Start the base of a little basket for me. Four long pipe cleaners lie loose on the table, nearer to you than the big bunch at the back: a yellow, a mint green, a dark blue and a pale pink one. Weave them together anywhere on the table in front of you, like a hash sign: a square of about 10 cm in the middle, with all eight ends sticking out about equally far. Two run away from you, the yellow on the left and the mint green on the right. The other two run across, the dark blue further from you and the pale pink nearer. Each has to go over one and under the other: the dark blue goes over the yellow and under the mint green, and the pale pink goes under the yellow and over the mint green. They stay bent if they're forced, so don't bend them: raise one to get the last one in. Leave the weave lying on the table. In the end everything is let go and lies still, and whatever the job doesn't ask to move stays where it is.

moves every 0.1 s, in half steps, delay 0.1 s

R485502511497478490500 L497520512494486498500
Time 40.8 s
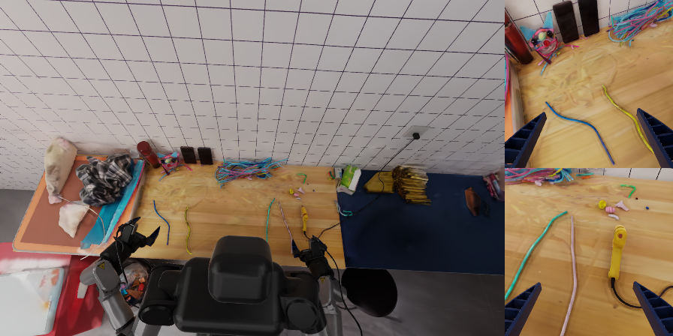C565 R570810293482560578598504520103e569739180 L385778305533556576591502459102e400757202

R471506522497456478500 L493540526486470497500
R466504530499446472494 L500558536482460495488e512508501
R463506528497446474494 L500566542482456495488e511514511
R464506530497446474491 L502572538480456493483
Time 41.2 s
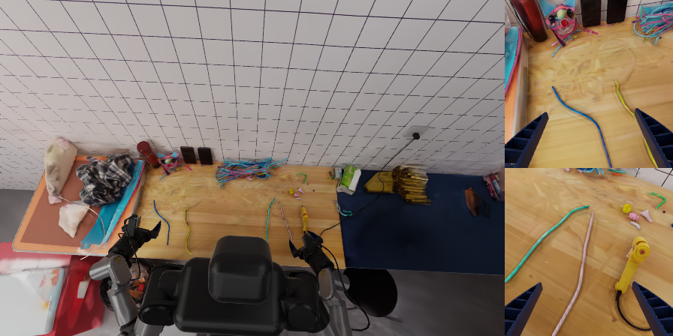C565 R563812297468567567585489552098e580740188 L382790312512565575599495488092e402760205

R466506530497446472494 L502568542480454493489
R466506530497446472492 L502568542480454493485
R464506532499446474495 L504570542480454493490e512538567
R466506532499446474492 L504574538480454493485e506530572
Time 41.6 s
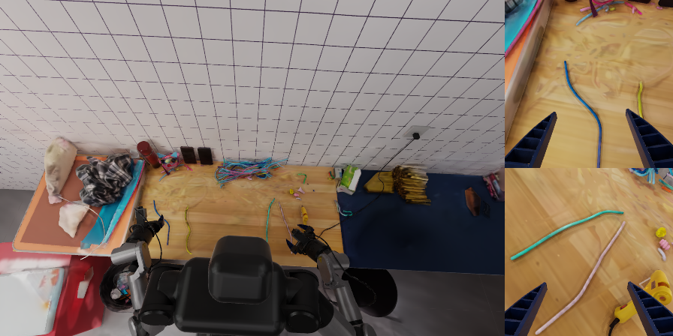C565 R556814302459576550555477580088e592741204 L380805319489577563596491527073e407768215

R466508530497446474494 L506574534478456495489
R466508532497446472492 L506576532478454493491
R466508532499446472495 L508574532479454491500e511520590
R466506532499446474492 L507576524480454493500e500508582
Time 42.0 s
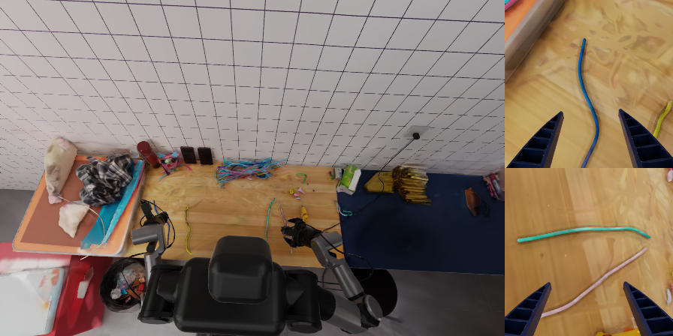C565 R549816307458585531516473595079e599742224 L379821324474587543579494560061e410773231

R468508532497446474494 L501574518480458495500
R468508534497446474492 L505560514486470495500
R466508534499446474495 L507546510490482497500
R464510534499446474492 L504526504496492500500e473490513
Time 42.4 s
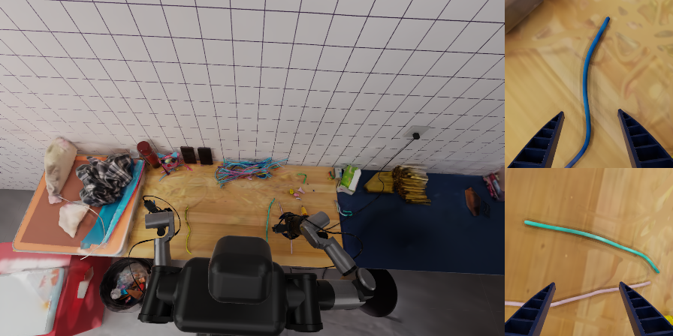C565 R543819312467593513473477593069e598743246 L379835326469591526563499578061e411774243

R464512532497446474494e468488612 L500506504e466488500
R464514532497448474493e464480610
R470514530499446472500
R467516528497446474500 Le476490499
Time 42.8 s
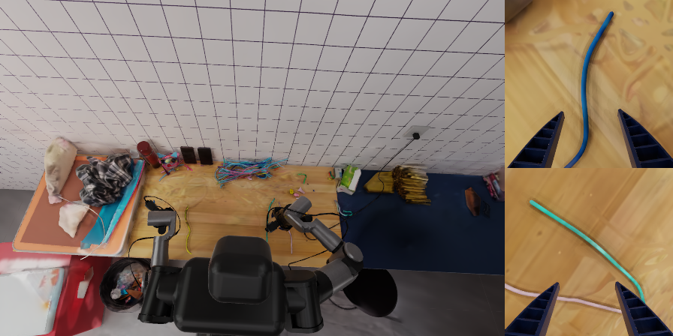C565 R537822317483599501436488576061e589743266 L379835326468591526562500578061e407772244

R467520528497448474500 Le470488500
R469522528497448474500e432476584
R469524524497448474500e430470580
R479528527499446472500
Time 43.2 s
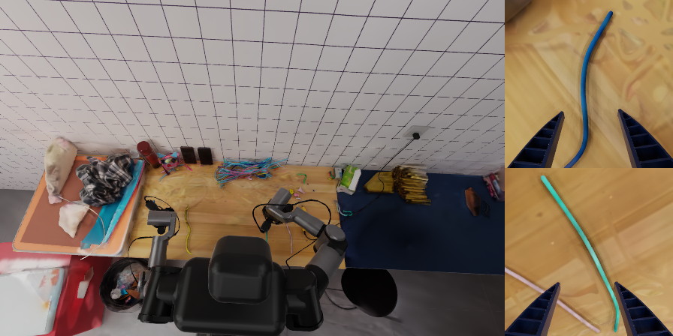C565 R531827322502600495411504546060e576742281 L379835326468591526563500578061e404771244

R479532521497446472500
R487536513497458478500 Le480490501
R490538509499470484500e447488529 Le480490501
R498524504500486492500e473484519
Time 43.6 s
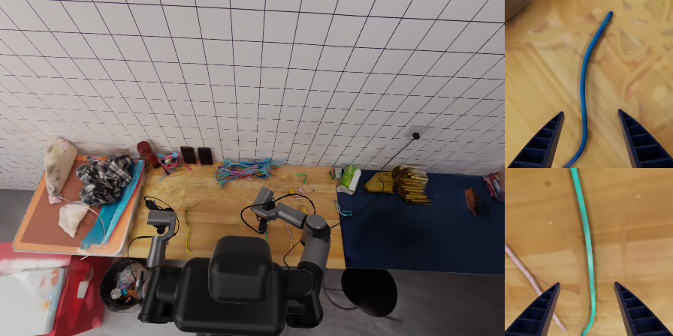C565 R527835324519598496403519517060e564740289 L379835326468591526562500578061e403771244

R502504508502494496500
R500498504
hold
hold
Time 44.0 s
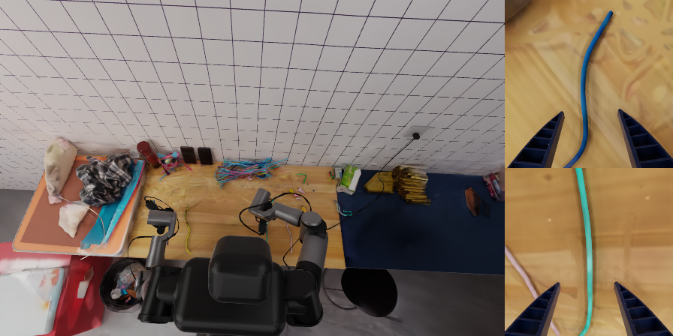C565 R528836324521598497403521514060e562739291 L379835326468591526562500578061e402770244

hold
hold
hold
R500502500500500500480 L502502498500500498479
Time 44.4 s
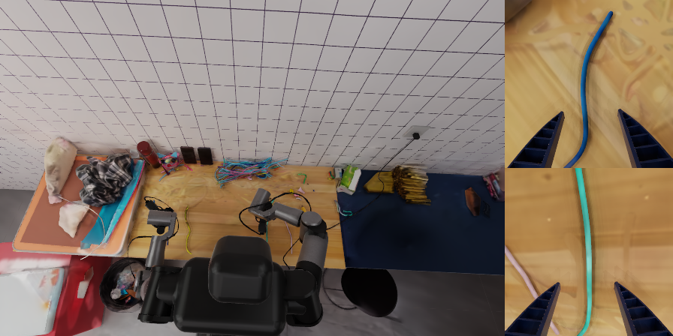C565 R527835325521598497403521514060e562739291 L379835326468591526562500578061e401770244

R500504498500502500480 L502504494500500498479
R502506496500502500489 L502504494500500500488
R502506494e497478514 L502504494
R502508492e495474516 L502504494
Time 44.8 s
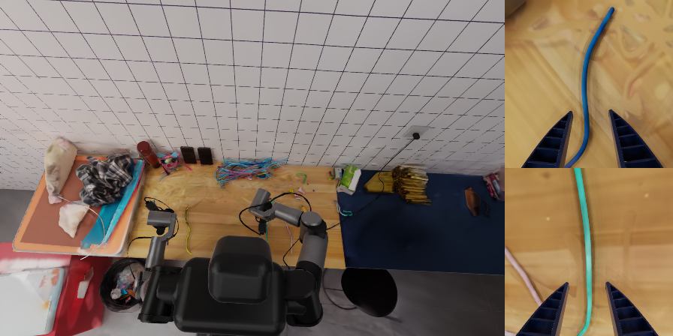C565 R527837323519598496403520516041e561738291 L380836325468591526563500578041e402770243

R506502502 L502506492
R502504498 L504506494
R500506496 L504506494
R500508496500502500483e493486510 L502506496500498500484
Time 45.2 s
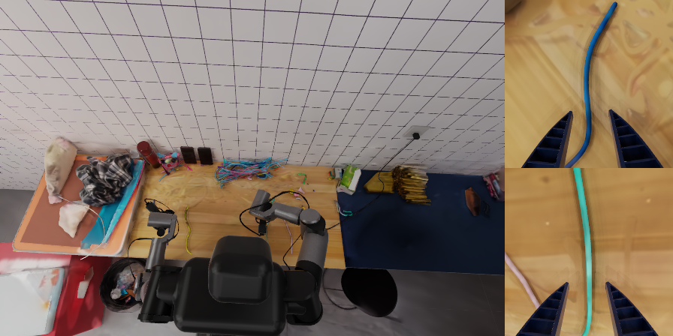C565 R528837324520598497403521515041e561735293 L380837324469591526563500578041e402770242

R500508496498502500483e491484511 L502508496498498500484
R504506502500500498490 L502508496498500500490
R500508500 L502508498
R500510496 L502508498
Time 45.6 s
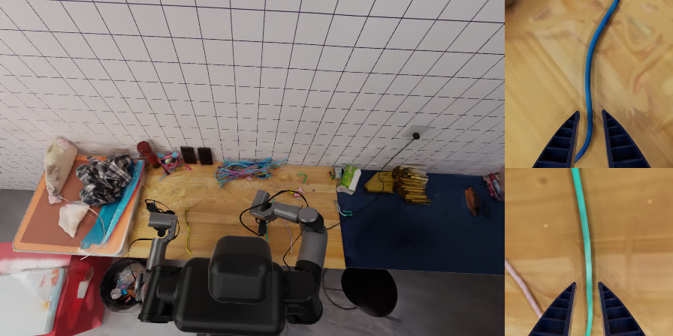C565 R528838324521598497403521516024e560734294 L380838324468591525562500578025e402771242

R500508496 L502508496
R500508496e492490508 L502506498
R500508496e490488509 L500508498
R502506502 L500510498
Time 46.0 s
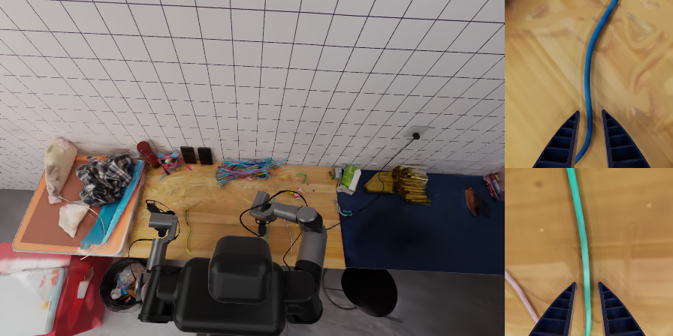C565 R528840323520598497403521516024e559734294 L381839323468591525562500578025e403771241

R500508500 L500510498
R498510498 L502510498
R498510496 L502508500
R500512496 L500508500
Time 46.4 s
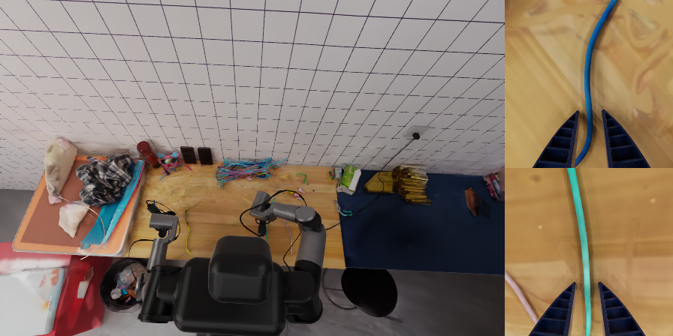C565 R528841324521598497404521516024e558733295 L381841323468592525562500578025e403771241

R500500500 L500500500
L500500500
hold
hold
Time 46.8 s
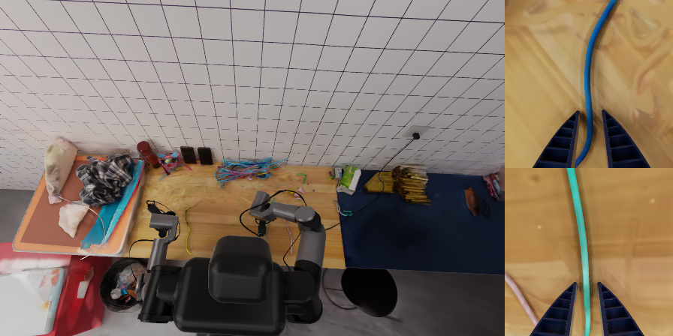C565 R528841324521598497403521516023e558733295 L380841323468591525562500578025e403771241

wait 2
R500502500500500500477 L500498500500500500475
R500504500500500500477 L500496500500500500475
R500504498500500500490 L500496500500500500488
R498502498
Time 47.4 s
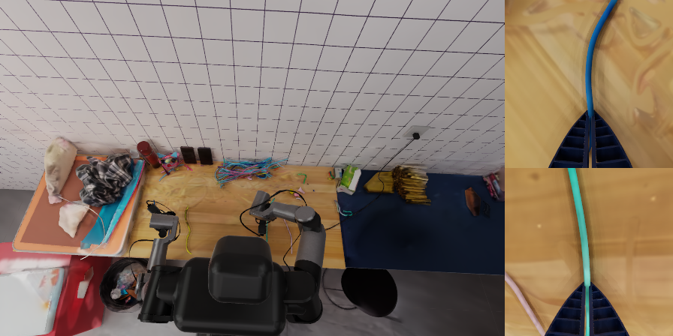C565 R528841324521598497404521516003e558733295 L381841323468592525562500578003e403771241

hold
R498502498
R500494498 L500490500
R500484498e502480508 L500482500
R502464500e509466512 L498466500
R502450508 L498454500
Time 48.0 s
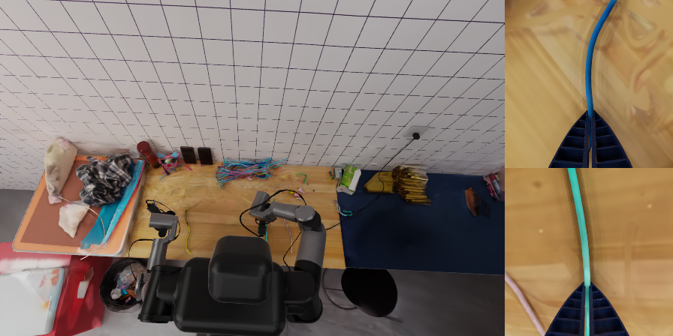C565 R527838323520598496403521516003e559731296 L381837323469592525562500578003e402771241

R502466506 L496468502
R500486504 L498490502
hold
hold
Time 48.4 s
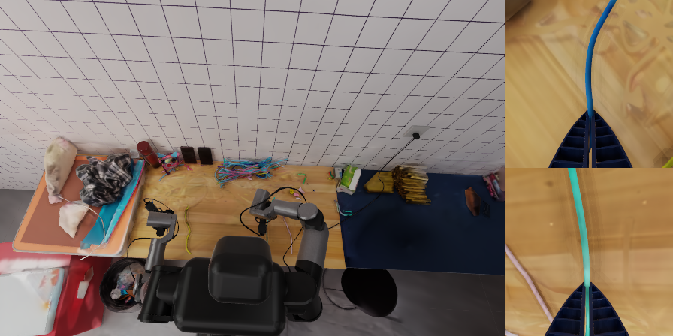C565 R528834323520598497403521516003e560728297 L381834323468592525562500578003e401770241

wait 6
R500496500500526500497 L526494507500518500498
R498494500500550502497 L553488511500538500498
R498494500500558502497 L577488516500552500498
R498494496500558502497 L587490517500558500498
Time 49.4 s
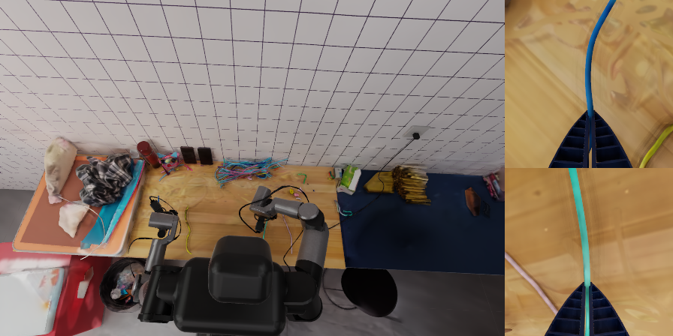C565 R528832324518598491412520544003e560728297 L390832325475591531579501562002e399769240

R498494498500558502497 L595492517500562500498e462478502
R500494500500560502497 L593494517500562500498e454472510
R504494500500560502497e506490502 L591496515500562500498
R502494500500560502497e508488502 L593496519500562500498
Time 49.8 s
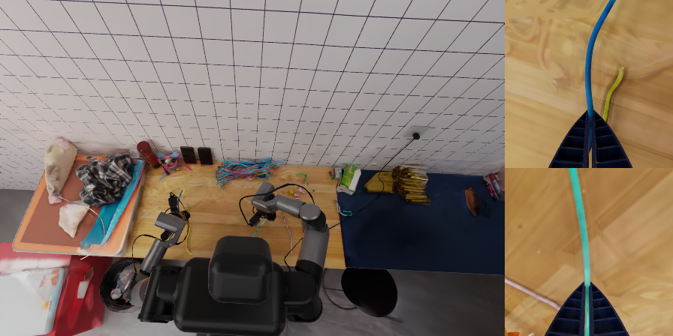C565 R527831322511598484439519577003e561728296 L409830329491592539598500521002e393765241

R504492508502558502497 L593496521500562500498
R502492506500558502497 L593496521500562500498
R502494500500560502497 L593498521500562500498
R502496500500560502497 L593500521500560500498
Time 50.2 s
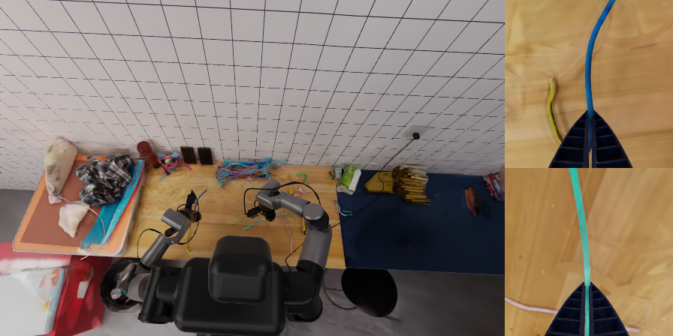C565 R527829324503598482479518596003e564726296 L429830332510592538597500475002e391763249

R500496500500558504497 L591500521502560500498e499484562
R500494500500558504497 L593500521502560500498e506484566
R502494500500558504497 L591502519500560500498
R500494500500558502497 L593504521500560500498
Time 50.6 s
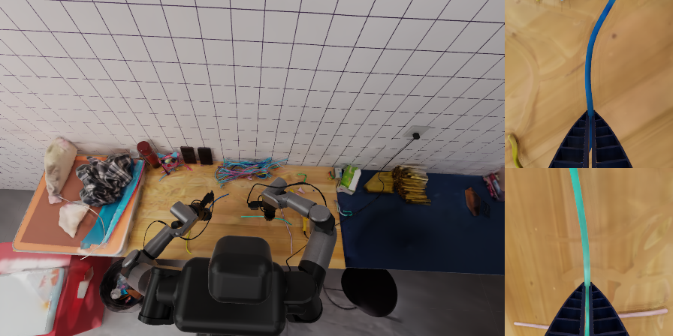C565 R527827324493598484521517596003e570726294 L448831336525592531576500435002e394760262

R500494500498558502497 L593506521500560500498
R500494502500558504497 L595506521500560498498
R502496504500558504497 L591510523500556498498
R502496502500558502497 L589514521500554500498
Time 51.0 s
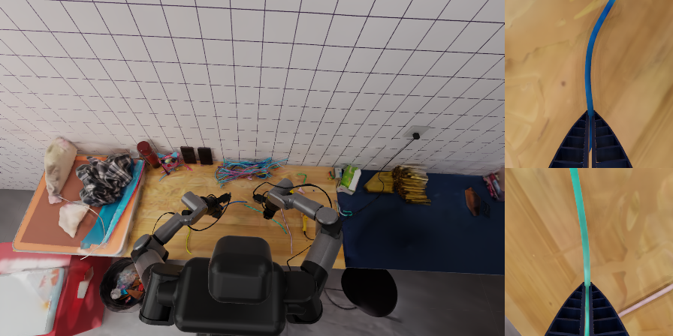C565 R527825325485598489560518578003e575725291 L467833339537592516541500409002e403759275

R502498504500558502497 L573524518500530500498
R504498504500556504497 L559530517500506500498
R506500506500556502497 L530532506
R504502506500558502497 L516524501
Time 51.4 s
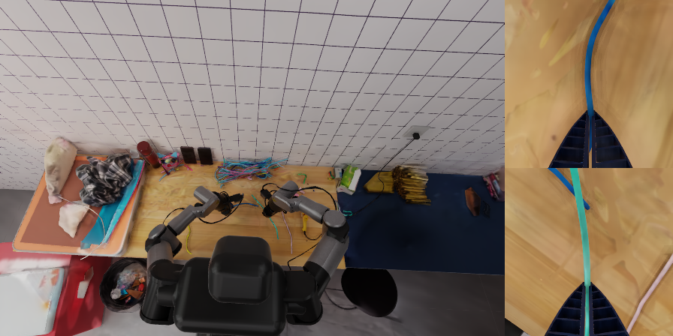C565 R528825326480598496588519544003e581724288 L479838342538592511529500404002e413759282

R502504506500558504497 L502516502502500500520
R504506504500558502497 L502506500502500500520
R502506500500532500497 L500502500500500500515
R498504496e506510492
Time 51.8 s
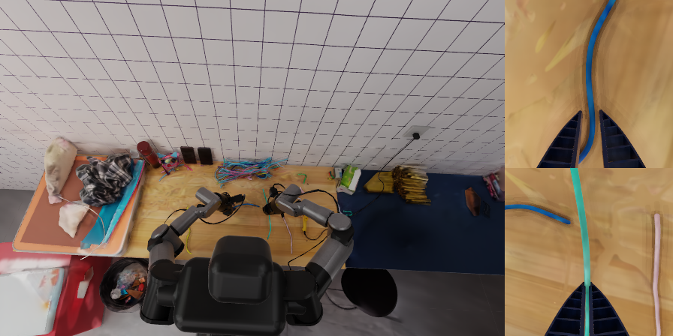C565 R528825328479598504597520510003e584724285 L479840342538592512529501404021e415759282

R502504498e504510494
R498504496
R498502498
hold
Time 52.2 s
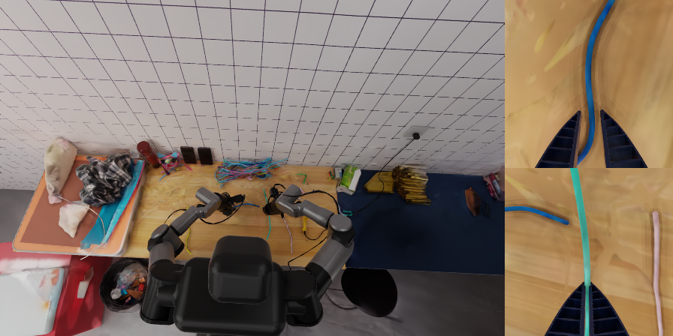C565 R528825328479598504597520510003e584725285 L479840342538592512529501404021e415759282

hold
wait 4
R478494503500500502497 L496474498498494500500
R454490508 L494446496498490498500
R417490518500498504497 L467438488498468496500
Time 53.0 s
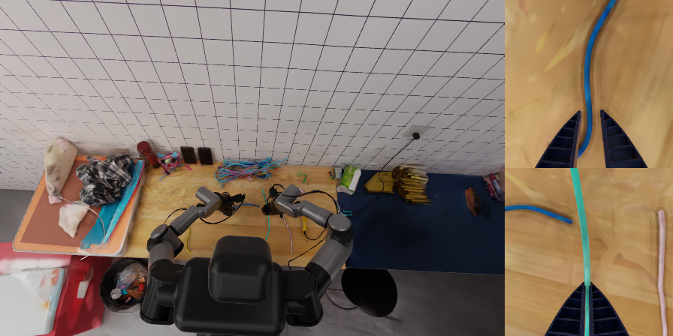C565 R524825327478598504597521509003e581727287 L479835342539591512532499405021e411759281

R393492524500498506497 L440446473494448496500
R383504524502498508497 L420468460490442497507
R387516526502498506497 L416478458492442496507
R405530521500500504497e417544514 L411492455492442496506
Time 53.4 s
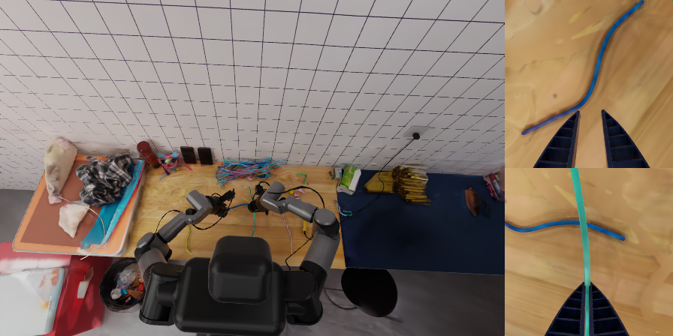C565 R502826332474597504596525511003e568731292 L465826335534591522568492427027e400760271

R421540518500500504497e422546504 L413496455490442495500
R450550507 L411500455490442495505
R472550503 L412502457492442496500e452490426
R492540502 L411506453490442497505e458486428
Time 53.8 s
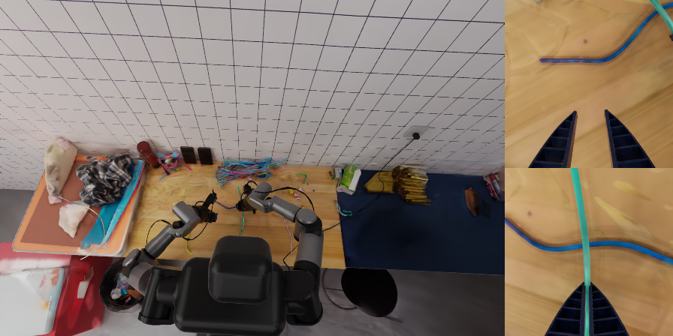C565 R491835335473596504596527511003e555738293 L448826327527592529592485463032e390761255

R496528500 L411508455490442497500
R500514502500500502519 L411512455490440497500
R500506500500500502519 L411514455492442496500
R500500500500502500514 L415520454492444496500e486490433
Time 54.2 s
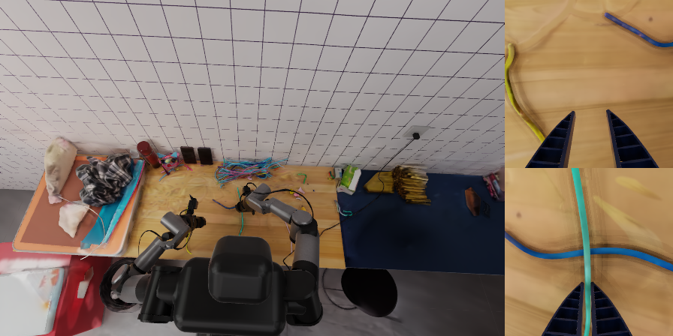C565 R490838334472596504596527511020e552740292 L430827318517593532598481506035e386759241

L420524456490444497500e499494438
L438530467492460498500
L461532478496476498500
L481520489498490498500
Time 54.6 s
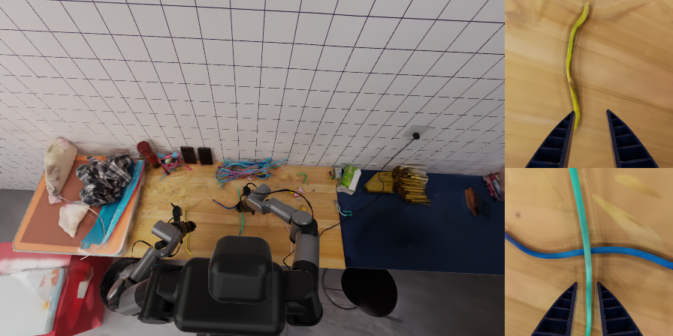C565 R490838334472596504596527510021e552741292 L418833312509594531591479535035e386759232

L492508494e509506489
L498500500e508506494
hold
L496500500
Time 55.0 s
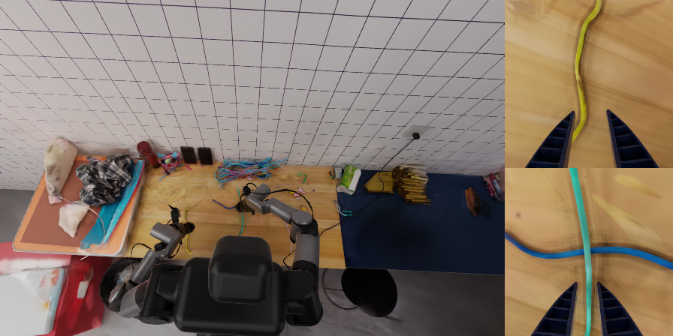C565 R490838334472596504596527511021e553740292 L418834311510595531591479536035e387760230

L496500500
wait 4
R504478500 L496518496500504500492
R506454498502500500500 L494534494500510500492
R541442488512496497500 L499534490500506500488
R573444474522492495500 L502526494500502500492
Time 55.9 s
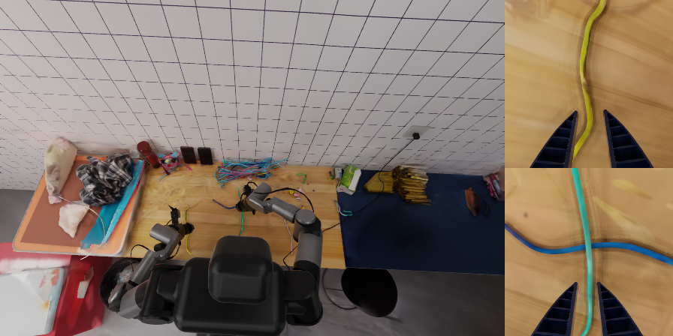C565 R493831334473596508596526512021e561737291 L416838311510594531592479533025e387760229

R602466461524490493508 L506518498500500500491
R609484448524490495508e622498427 L504512500500500500494e512510497
R617496446524492493508e617512404 L506504502500500498481
R615502442522494495500 L504502500500500498483
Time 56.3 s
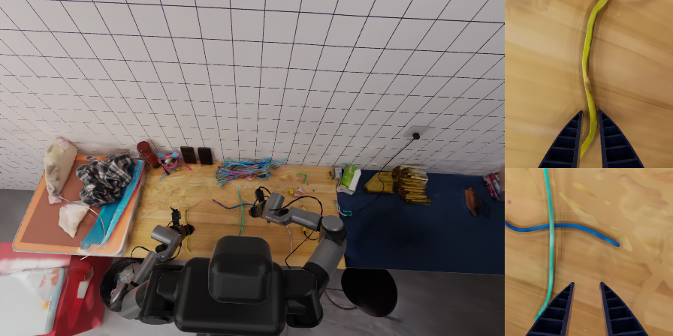C565 R516825328477594525596517523030e584732280 L416841310510594531592480533006e388761229

R615506446522494495506 L504500500500500500494
R619512448524494493500e582492379
R615520446522494493500e567498370 L504490502
R613526442520498495500 L504482502
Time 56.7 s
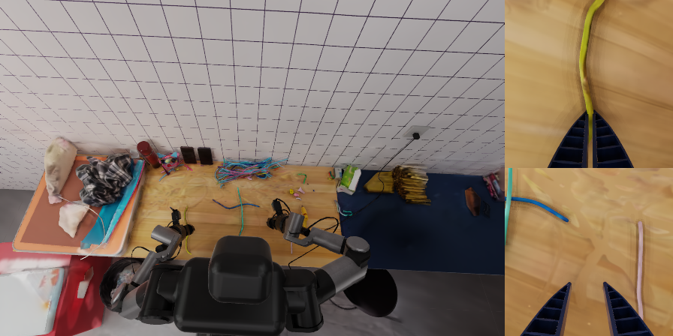C565 R539826320479588542595508531035e601730259 L416841310510595531592480533004e388761229

R600530451518498495500 L502464502
R586534453514498495500 L500452500
R558536469508498496500e504518426 L500470502
R541540478504500496500e495534438 L500490502
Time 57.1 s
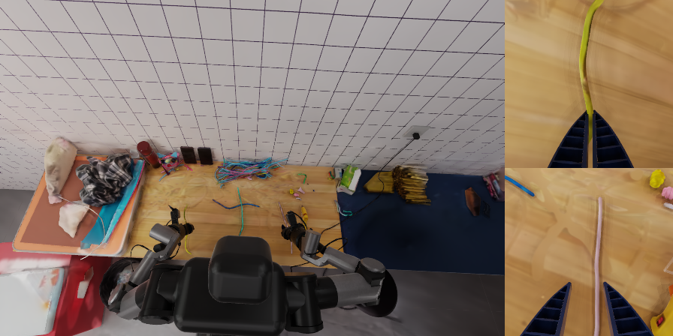C565 R555831313481583552593500536035e606729243 L417834310510594531592480532004e387759229

R517524489
R508512492
hold
hold
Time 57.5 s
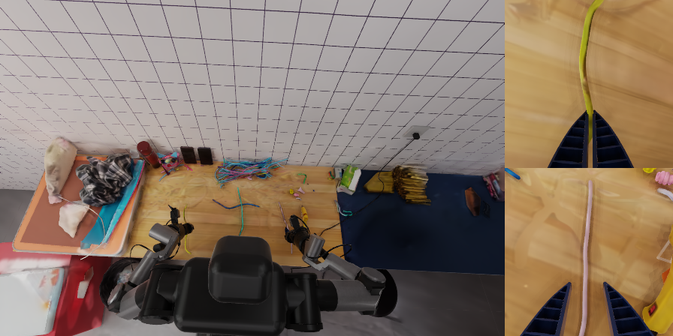C565 R557834311481583553594500534035e605733237 L417834310510595531592480533004e387759229

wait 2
R502518492498506500492
R499534484498510500492
R499536484498506500487
R500528492500502500491e480538467
R500518498500500500492e482532467
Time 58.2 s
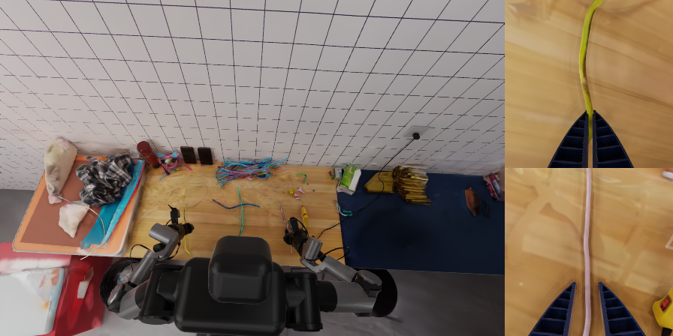C565 R557840310483583554595499532021e603737234 L417834310510595531592480533004e387759229

R500512496498504502495
R502506500500502500481
R502502500500502500483
R502502498500502500495e493510484
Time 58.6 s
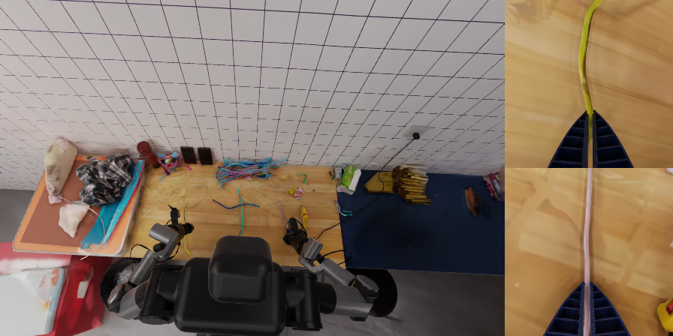C565 R557841310483583554595500530004e601741230 L417834310510594531592480533004e387759229

Re491512482
R500492498
R500484498
R500464500
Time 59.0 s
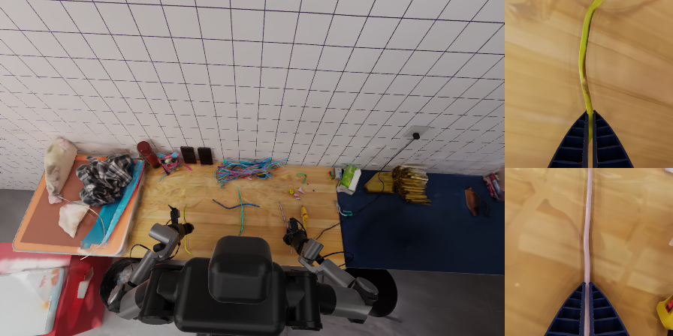C565 R557840309484583554596500529004e601741229 L417834310510594531592480533004e387759229

R502452500
R502468502e503492482
R500490500e495506482
R500498500
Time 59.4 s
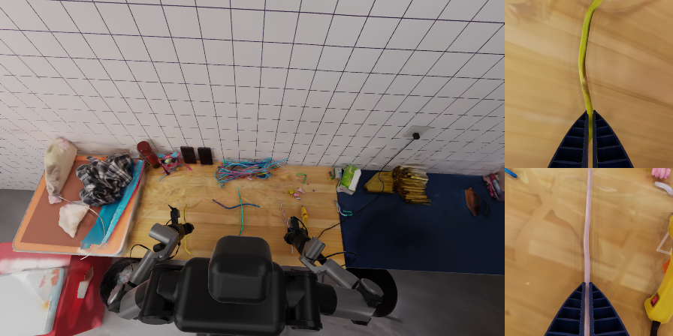C565 R557834309484583554596500530004e603738228 L417834310510594531592480533004e387759229

hold
hold
hold
hold
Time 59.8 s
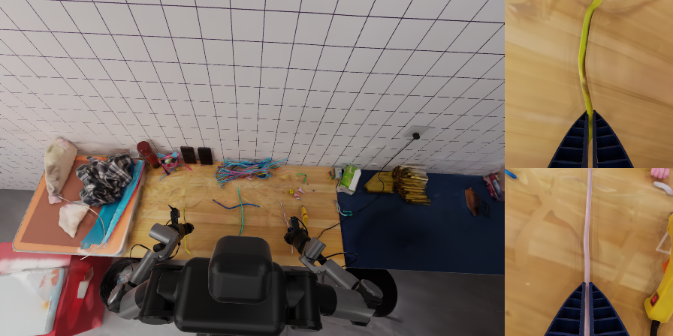C565 R557834310484583554596500530004e602738227 L417834310510594531592480533004e387759229

hold
hold
hold
R474492503500482500497
R446486509498466500497
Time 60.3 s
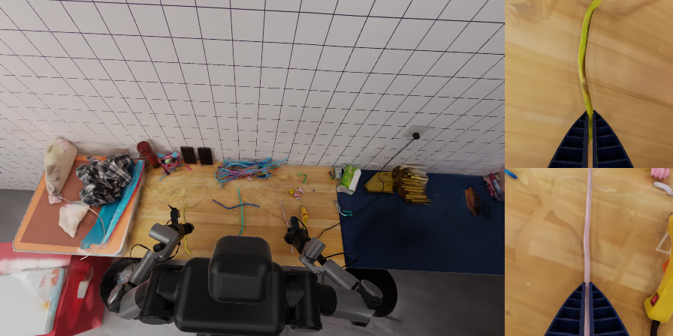C565 R555834309481583552594500534004e603738230 L417834310510594531592480533004e387759229

R421480520500452500497
R405480525502442498497
R403484527502440498497
R403486529502440498497
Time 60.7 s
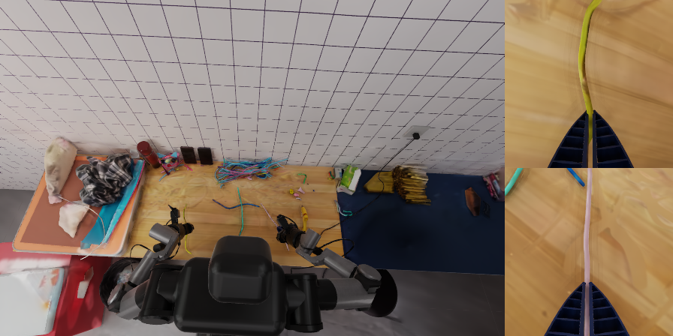C565 R536831311463584540574501567004e602736245 L417834310510594531592480533004e387759229

R403490529502440498497e469506594
R399492529502440498497e457512592
R399496529502442498497
R399498529502440498497
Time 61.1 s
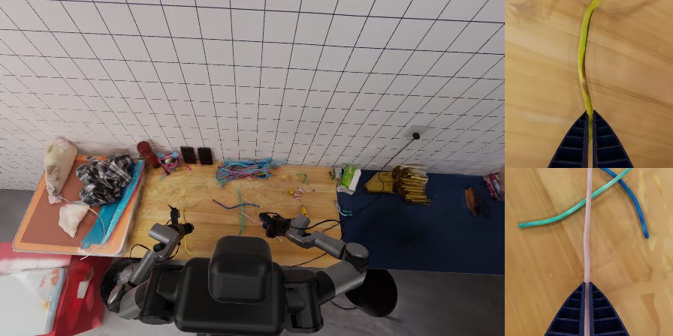C565 R516830315450584520538501593004e594737264 L417834310510594531592480533004e387759229

R401500529502440498497
R401502529502442498497
R405510529500444498497
R407514527500446498497
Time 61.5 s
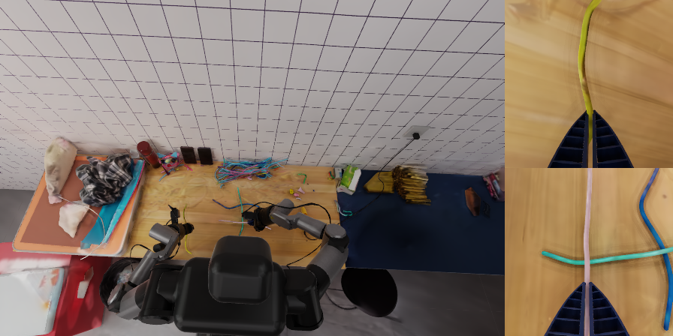C565 R495831318447585496493501600004e577741280 L417834310510594531592480533004e387759229

R429524524500470498497e400528537
R445530519500490500497e425526514
R474532509
R492528504
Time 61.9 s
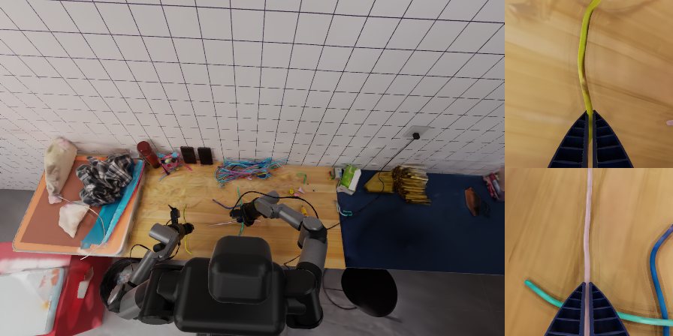C565 R484837321448585488478501598004e561745287 L417834310510594531592480533004e387759229

R502516506502502498519
R500506502500502500519
R500500502500500500514
hold
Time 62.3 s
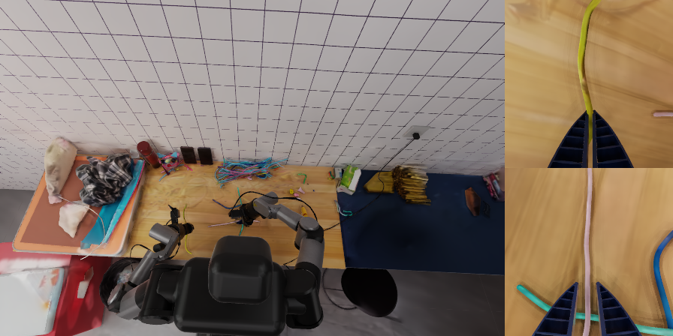C565 R484839321448585488479501598021e559746287 L417834310510594531592480533004e387759229

hold
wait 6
R504474508502504500500 L519496517498504498497
R509448516504506500500 L538492532498510496497
R535450558508512500512 L563500559498516496497
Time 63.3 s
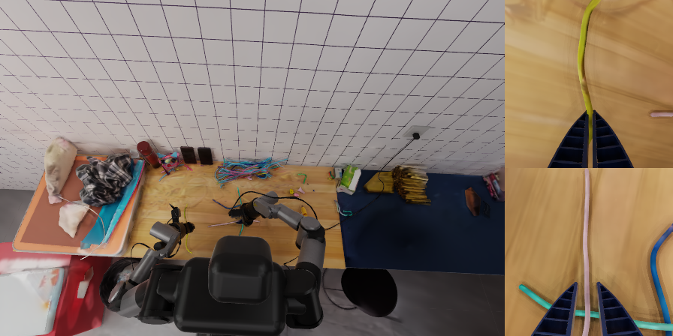C565 R485834323449585490482500598021e561744287 L420833313512595530593479530004e388761234

R557464595508520498512 L578514570496520496497
R566488603508522498509 L582518570496520494497
R559504595508520498500 L571522562496516496497
R542522566506516498500 L555520547498510498497e522500569
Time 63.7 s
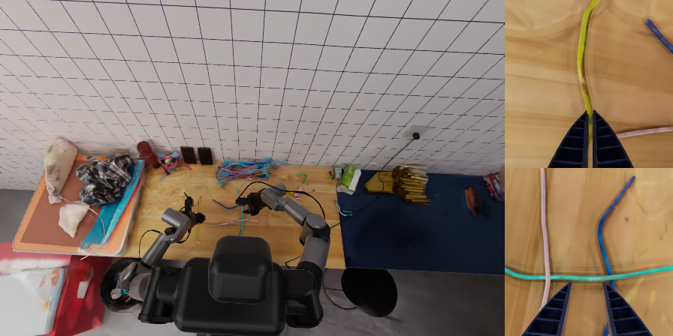C565 R496831341450586502495495600035e563741289 L435837326518595525596477518004e393764250

R522526545504512500500 L542514536500506498497e513494553
R509516520500506502500 L517508517
R502506508 L506502506
hold
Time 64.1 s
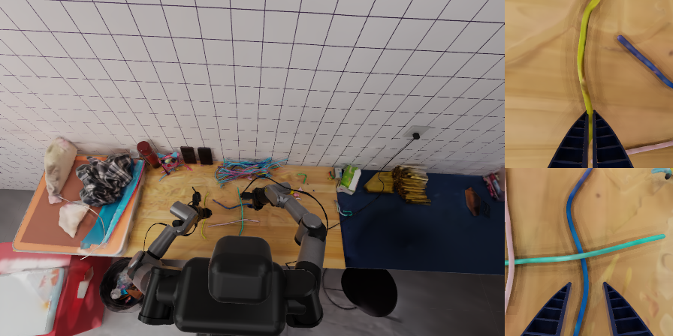C565 R499834347450586506500493600035e560742290 L440838331519595524596477516004e396764257

hold
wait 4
R502518498500504500493
R504534500500508500493
R504536498500506500488
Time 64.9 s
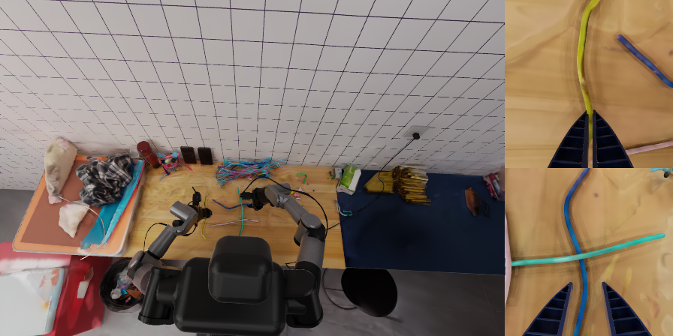C565 R499837347450586507502493600029e558743289 L440838331519595524596476516004e396764258

R504528498500502498491
R500516500500500500491
R500510502500500500495
R500506502500502500481
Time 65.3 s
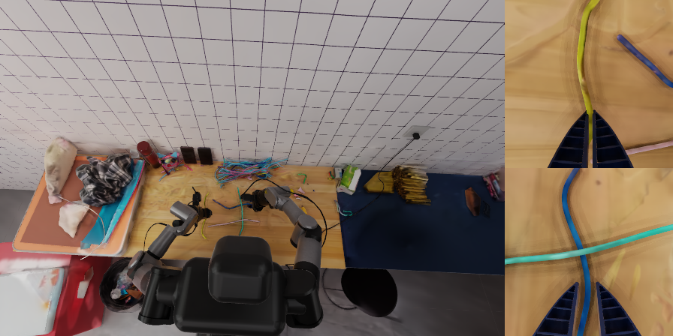C565 R500841347450586507503493600017e556745289 L440838331519595524596476516004e396764257

R500502500500500500483
R500500500502500500495
hold
R502498500500500504500
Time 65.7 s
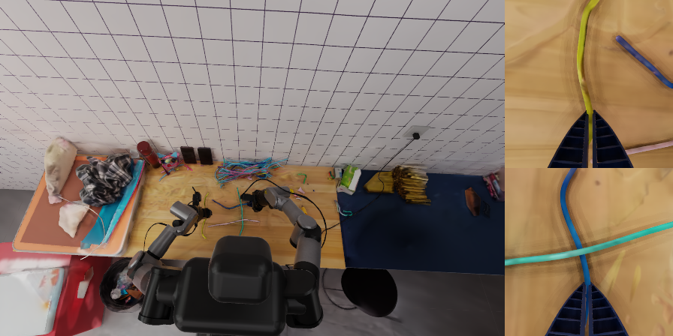C565 R499841347450586508503493600003e556745288 L440838331519595524596476516004e396764257

R504496502500500506500
R504492500503502512498
R504488500503502516498
R506490500503502516498
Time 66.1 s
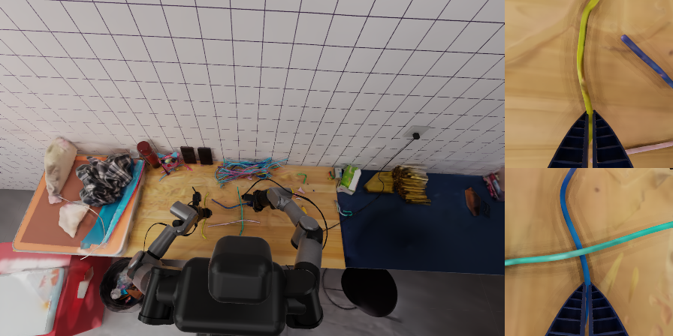C565 R499839347443582509503492600003e558746287 L440838331519595524596476516004e396764257

R504490500503502516498
R506496500501502510498
R506500500
hold
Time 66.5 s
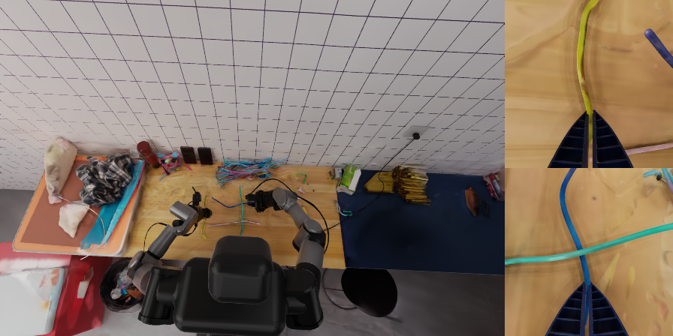C565 R500838347437577510505491599003e560748285 L440838331519595524596476516004e396764257

hold
hold
hold
hold
hold
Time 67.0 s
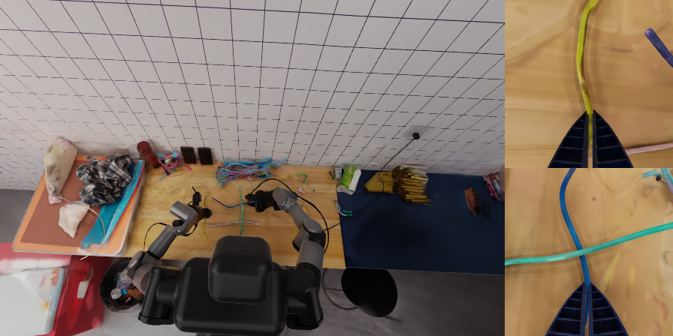C565 R500838347437577510505491599003e560748285 L440838331519595524596476516004e397765258

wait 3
L518500501
L534500500
L558500501
L570500502500504500497
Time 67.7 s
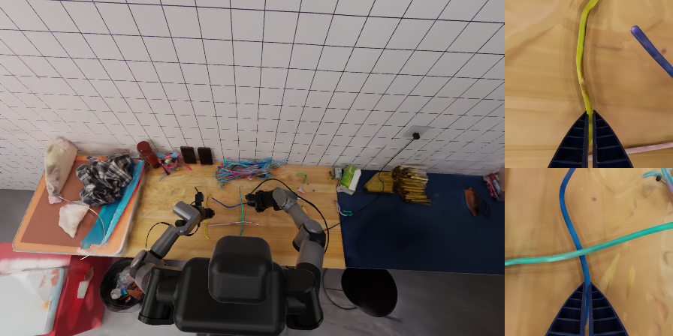C565 R500838347437577510505491599003e560748285 L446839331519595524596477516004e400766259

L582500504
L582500504
L576498502502502500497
L566498502
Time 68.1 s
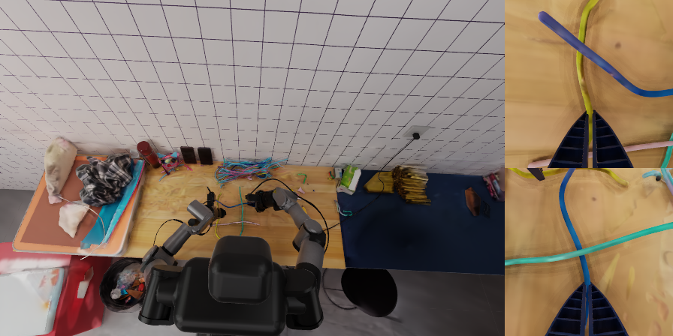C565 R500838347437577510505491599003e560748285 L463839331520595524596476514004e409769263

L550500503500502500497
L540500502
R500502500500500496498 L518502503502502502497
R500504500500500494498 L506506502
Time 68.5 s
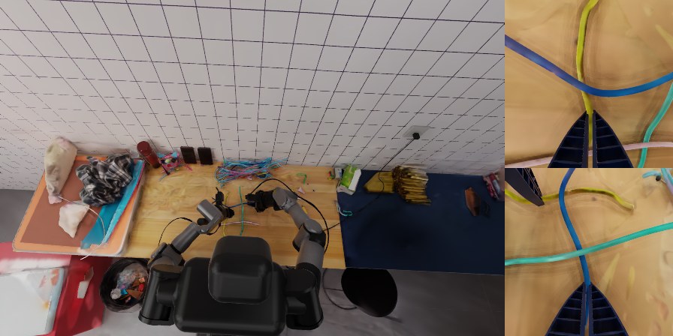C565 R500839347438578510505491599003e560747285 L471839331520595524596476513004e415770265

R496502502500498494498 L498506502504500502497
R498502504500498492498 L498504500e507508486
R496502502498500494498 Le509508487
R496502500498500496498
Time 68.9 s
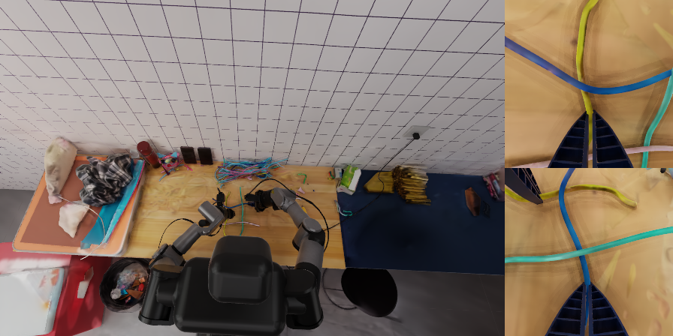C565 R500839347441581509504492600003e559747286 L471840331520595525596477512004e416771264

R496502498500500498520 L498500502500498500519
R496500498500498498520 L498500502500498500519
R498500500500500500514 L498500502500500500514
hold
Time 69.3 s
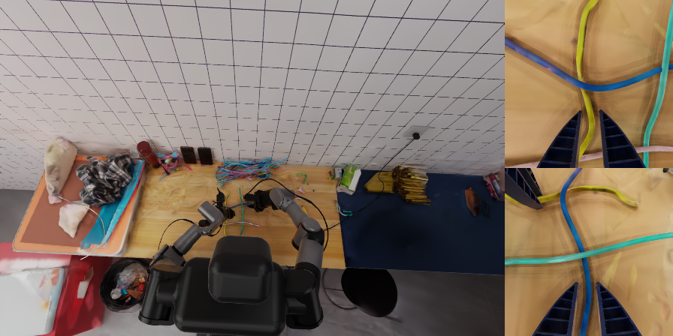C565 R500839347442581509504492600021e559746287 L471840331520595526596476512021e416771264

hold
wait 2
R500474498 L500474500
R502448498 L498448498
R528420495502498498508 L476418499502504498508
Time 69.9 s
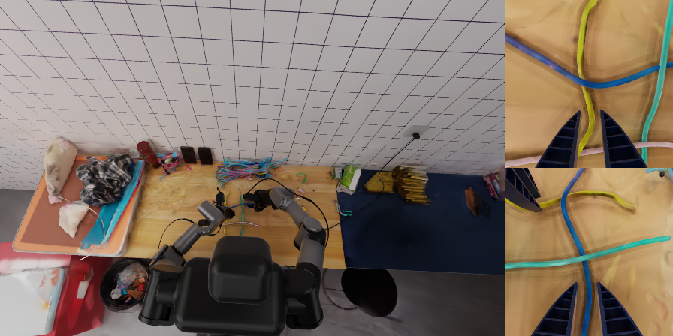C565 R499834347442581509505493600021e564744286 L471835331520595525596477513021e413770264

R550404489502496498508 L454402494502510500508
R581412484502496500515 L419414488502516502515
R599428477502498500511 L403430481502520500511
R605454472500500498513 L395454480502518502514
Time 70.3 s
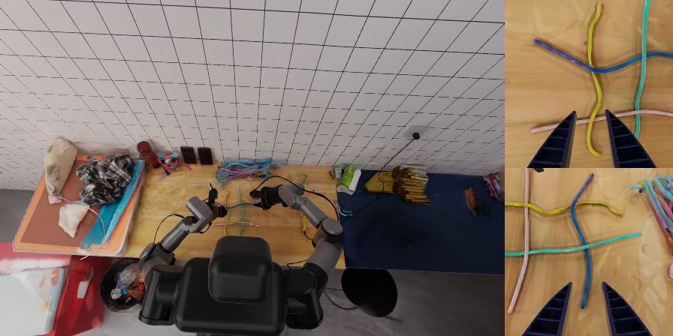C565 R513817343442581509504492600038e580736282 L457818328523595523597476501038e400763264

R593468473500500498508 L407466481502514502509e407440477
R571480480500502500508e540490464 L429478484500510500508e421440486
R555486485500502500505e528496470 L441486489500508502505
R530494490 L472494494
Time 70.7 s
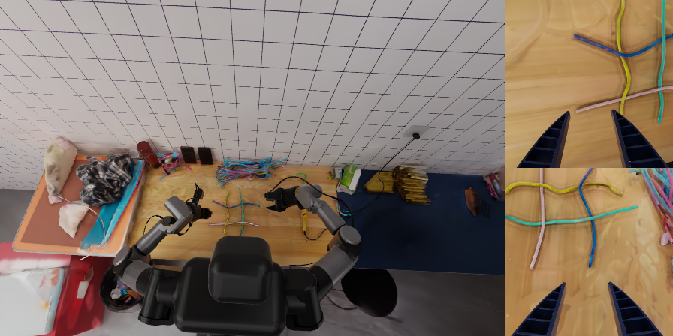C565 R528812339442581509504491600049e590732276 L442813325525594521597476493049e385754261

R512498495 L490498499e488488501
Le494492504
hold
R504500500
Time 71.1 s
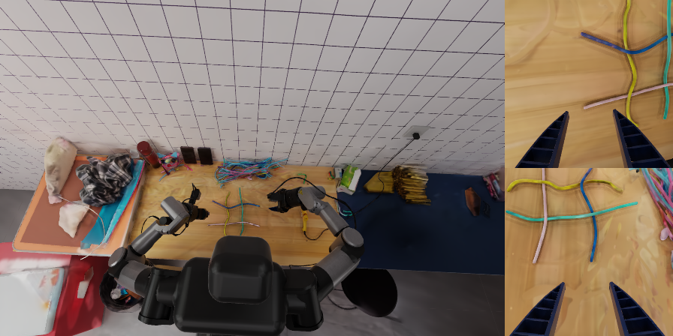C565 R529812339442581509504491600050e592731274 L441813325525595521597476493050e383752260

R504500500
hold
hold
hold
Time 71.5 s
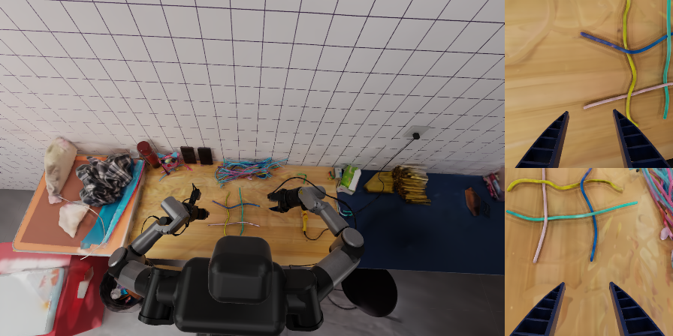C565 R529812339442581509504491600050e592731274 L441813324525595521597476493050e383752260

hold
hold
hold
hold
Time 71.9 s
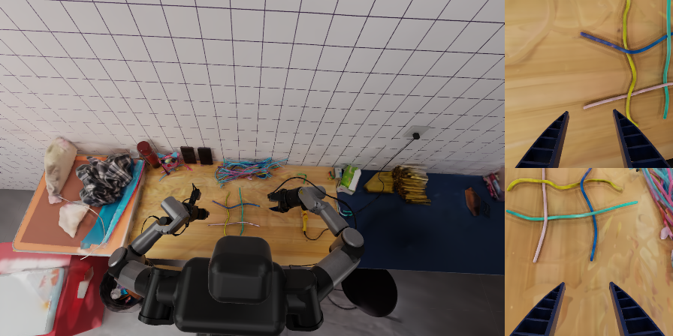C565 R529812339442581509504491600050e592731274 L441813324525595521597476493050e383752260

hold
hold
hold
hold
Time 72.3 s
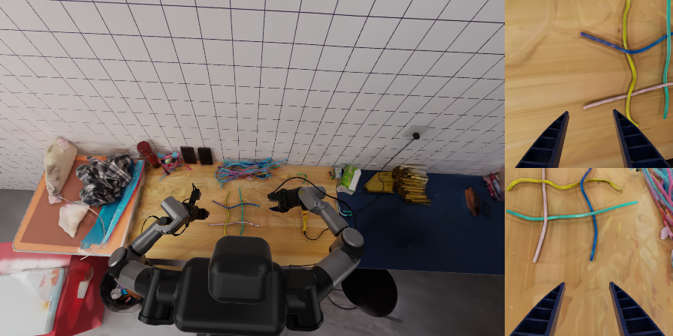C565 R530812339442581509504491600050e592731274 L441813324525595521597476493050e383751260

done
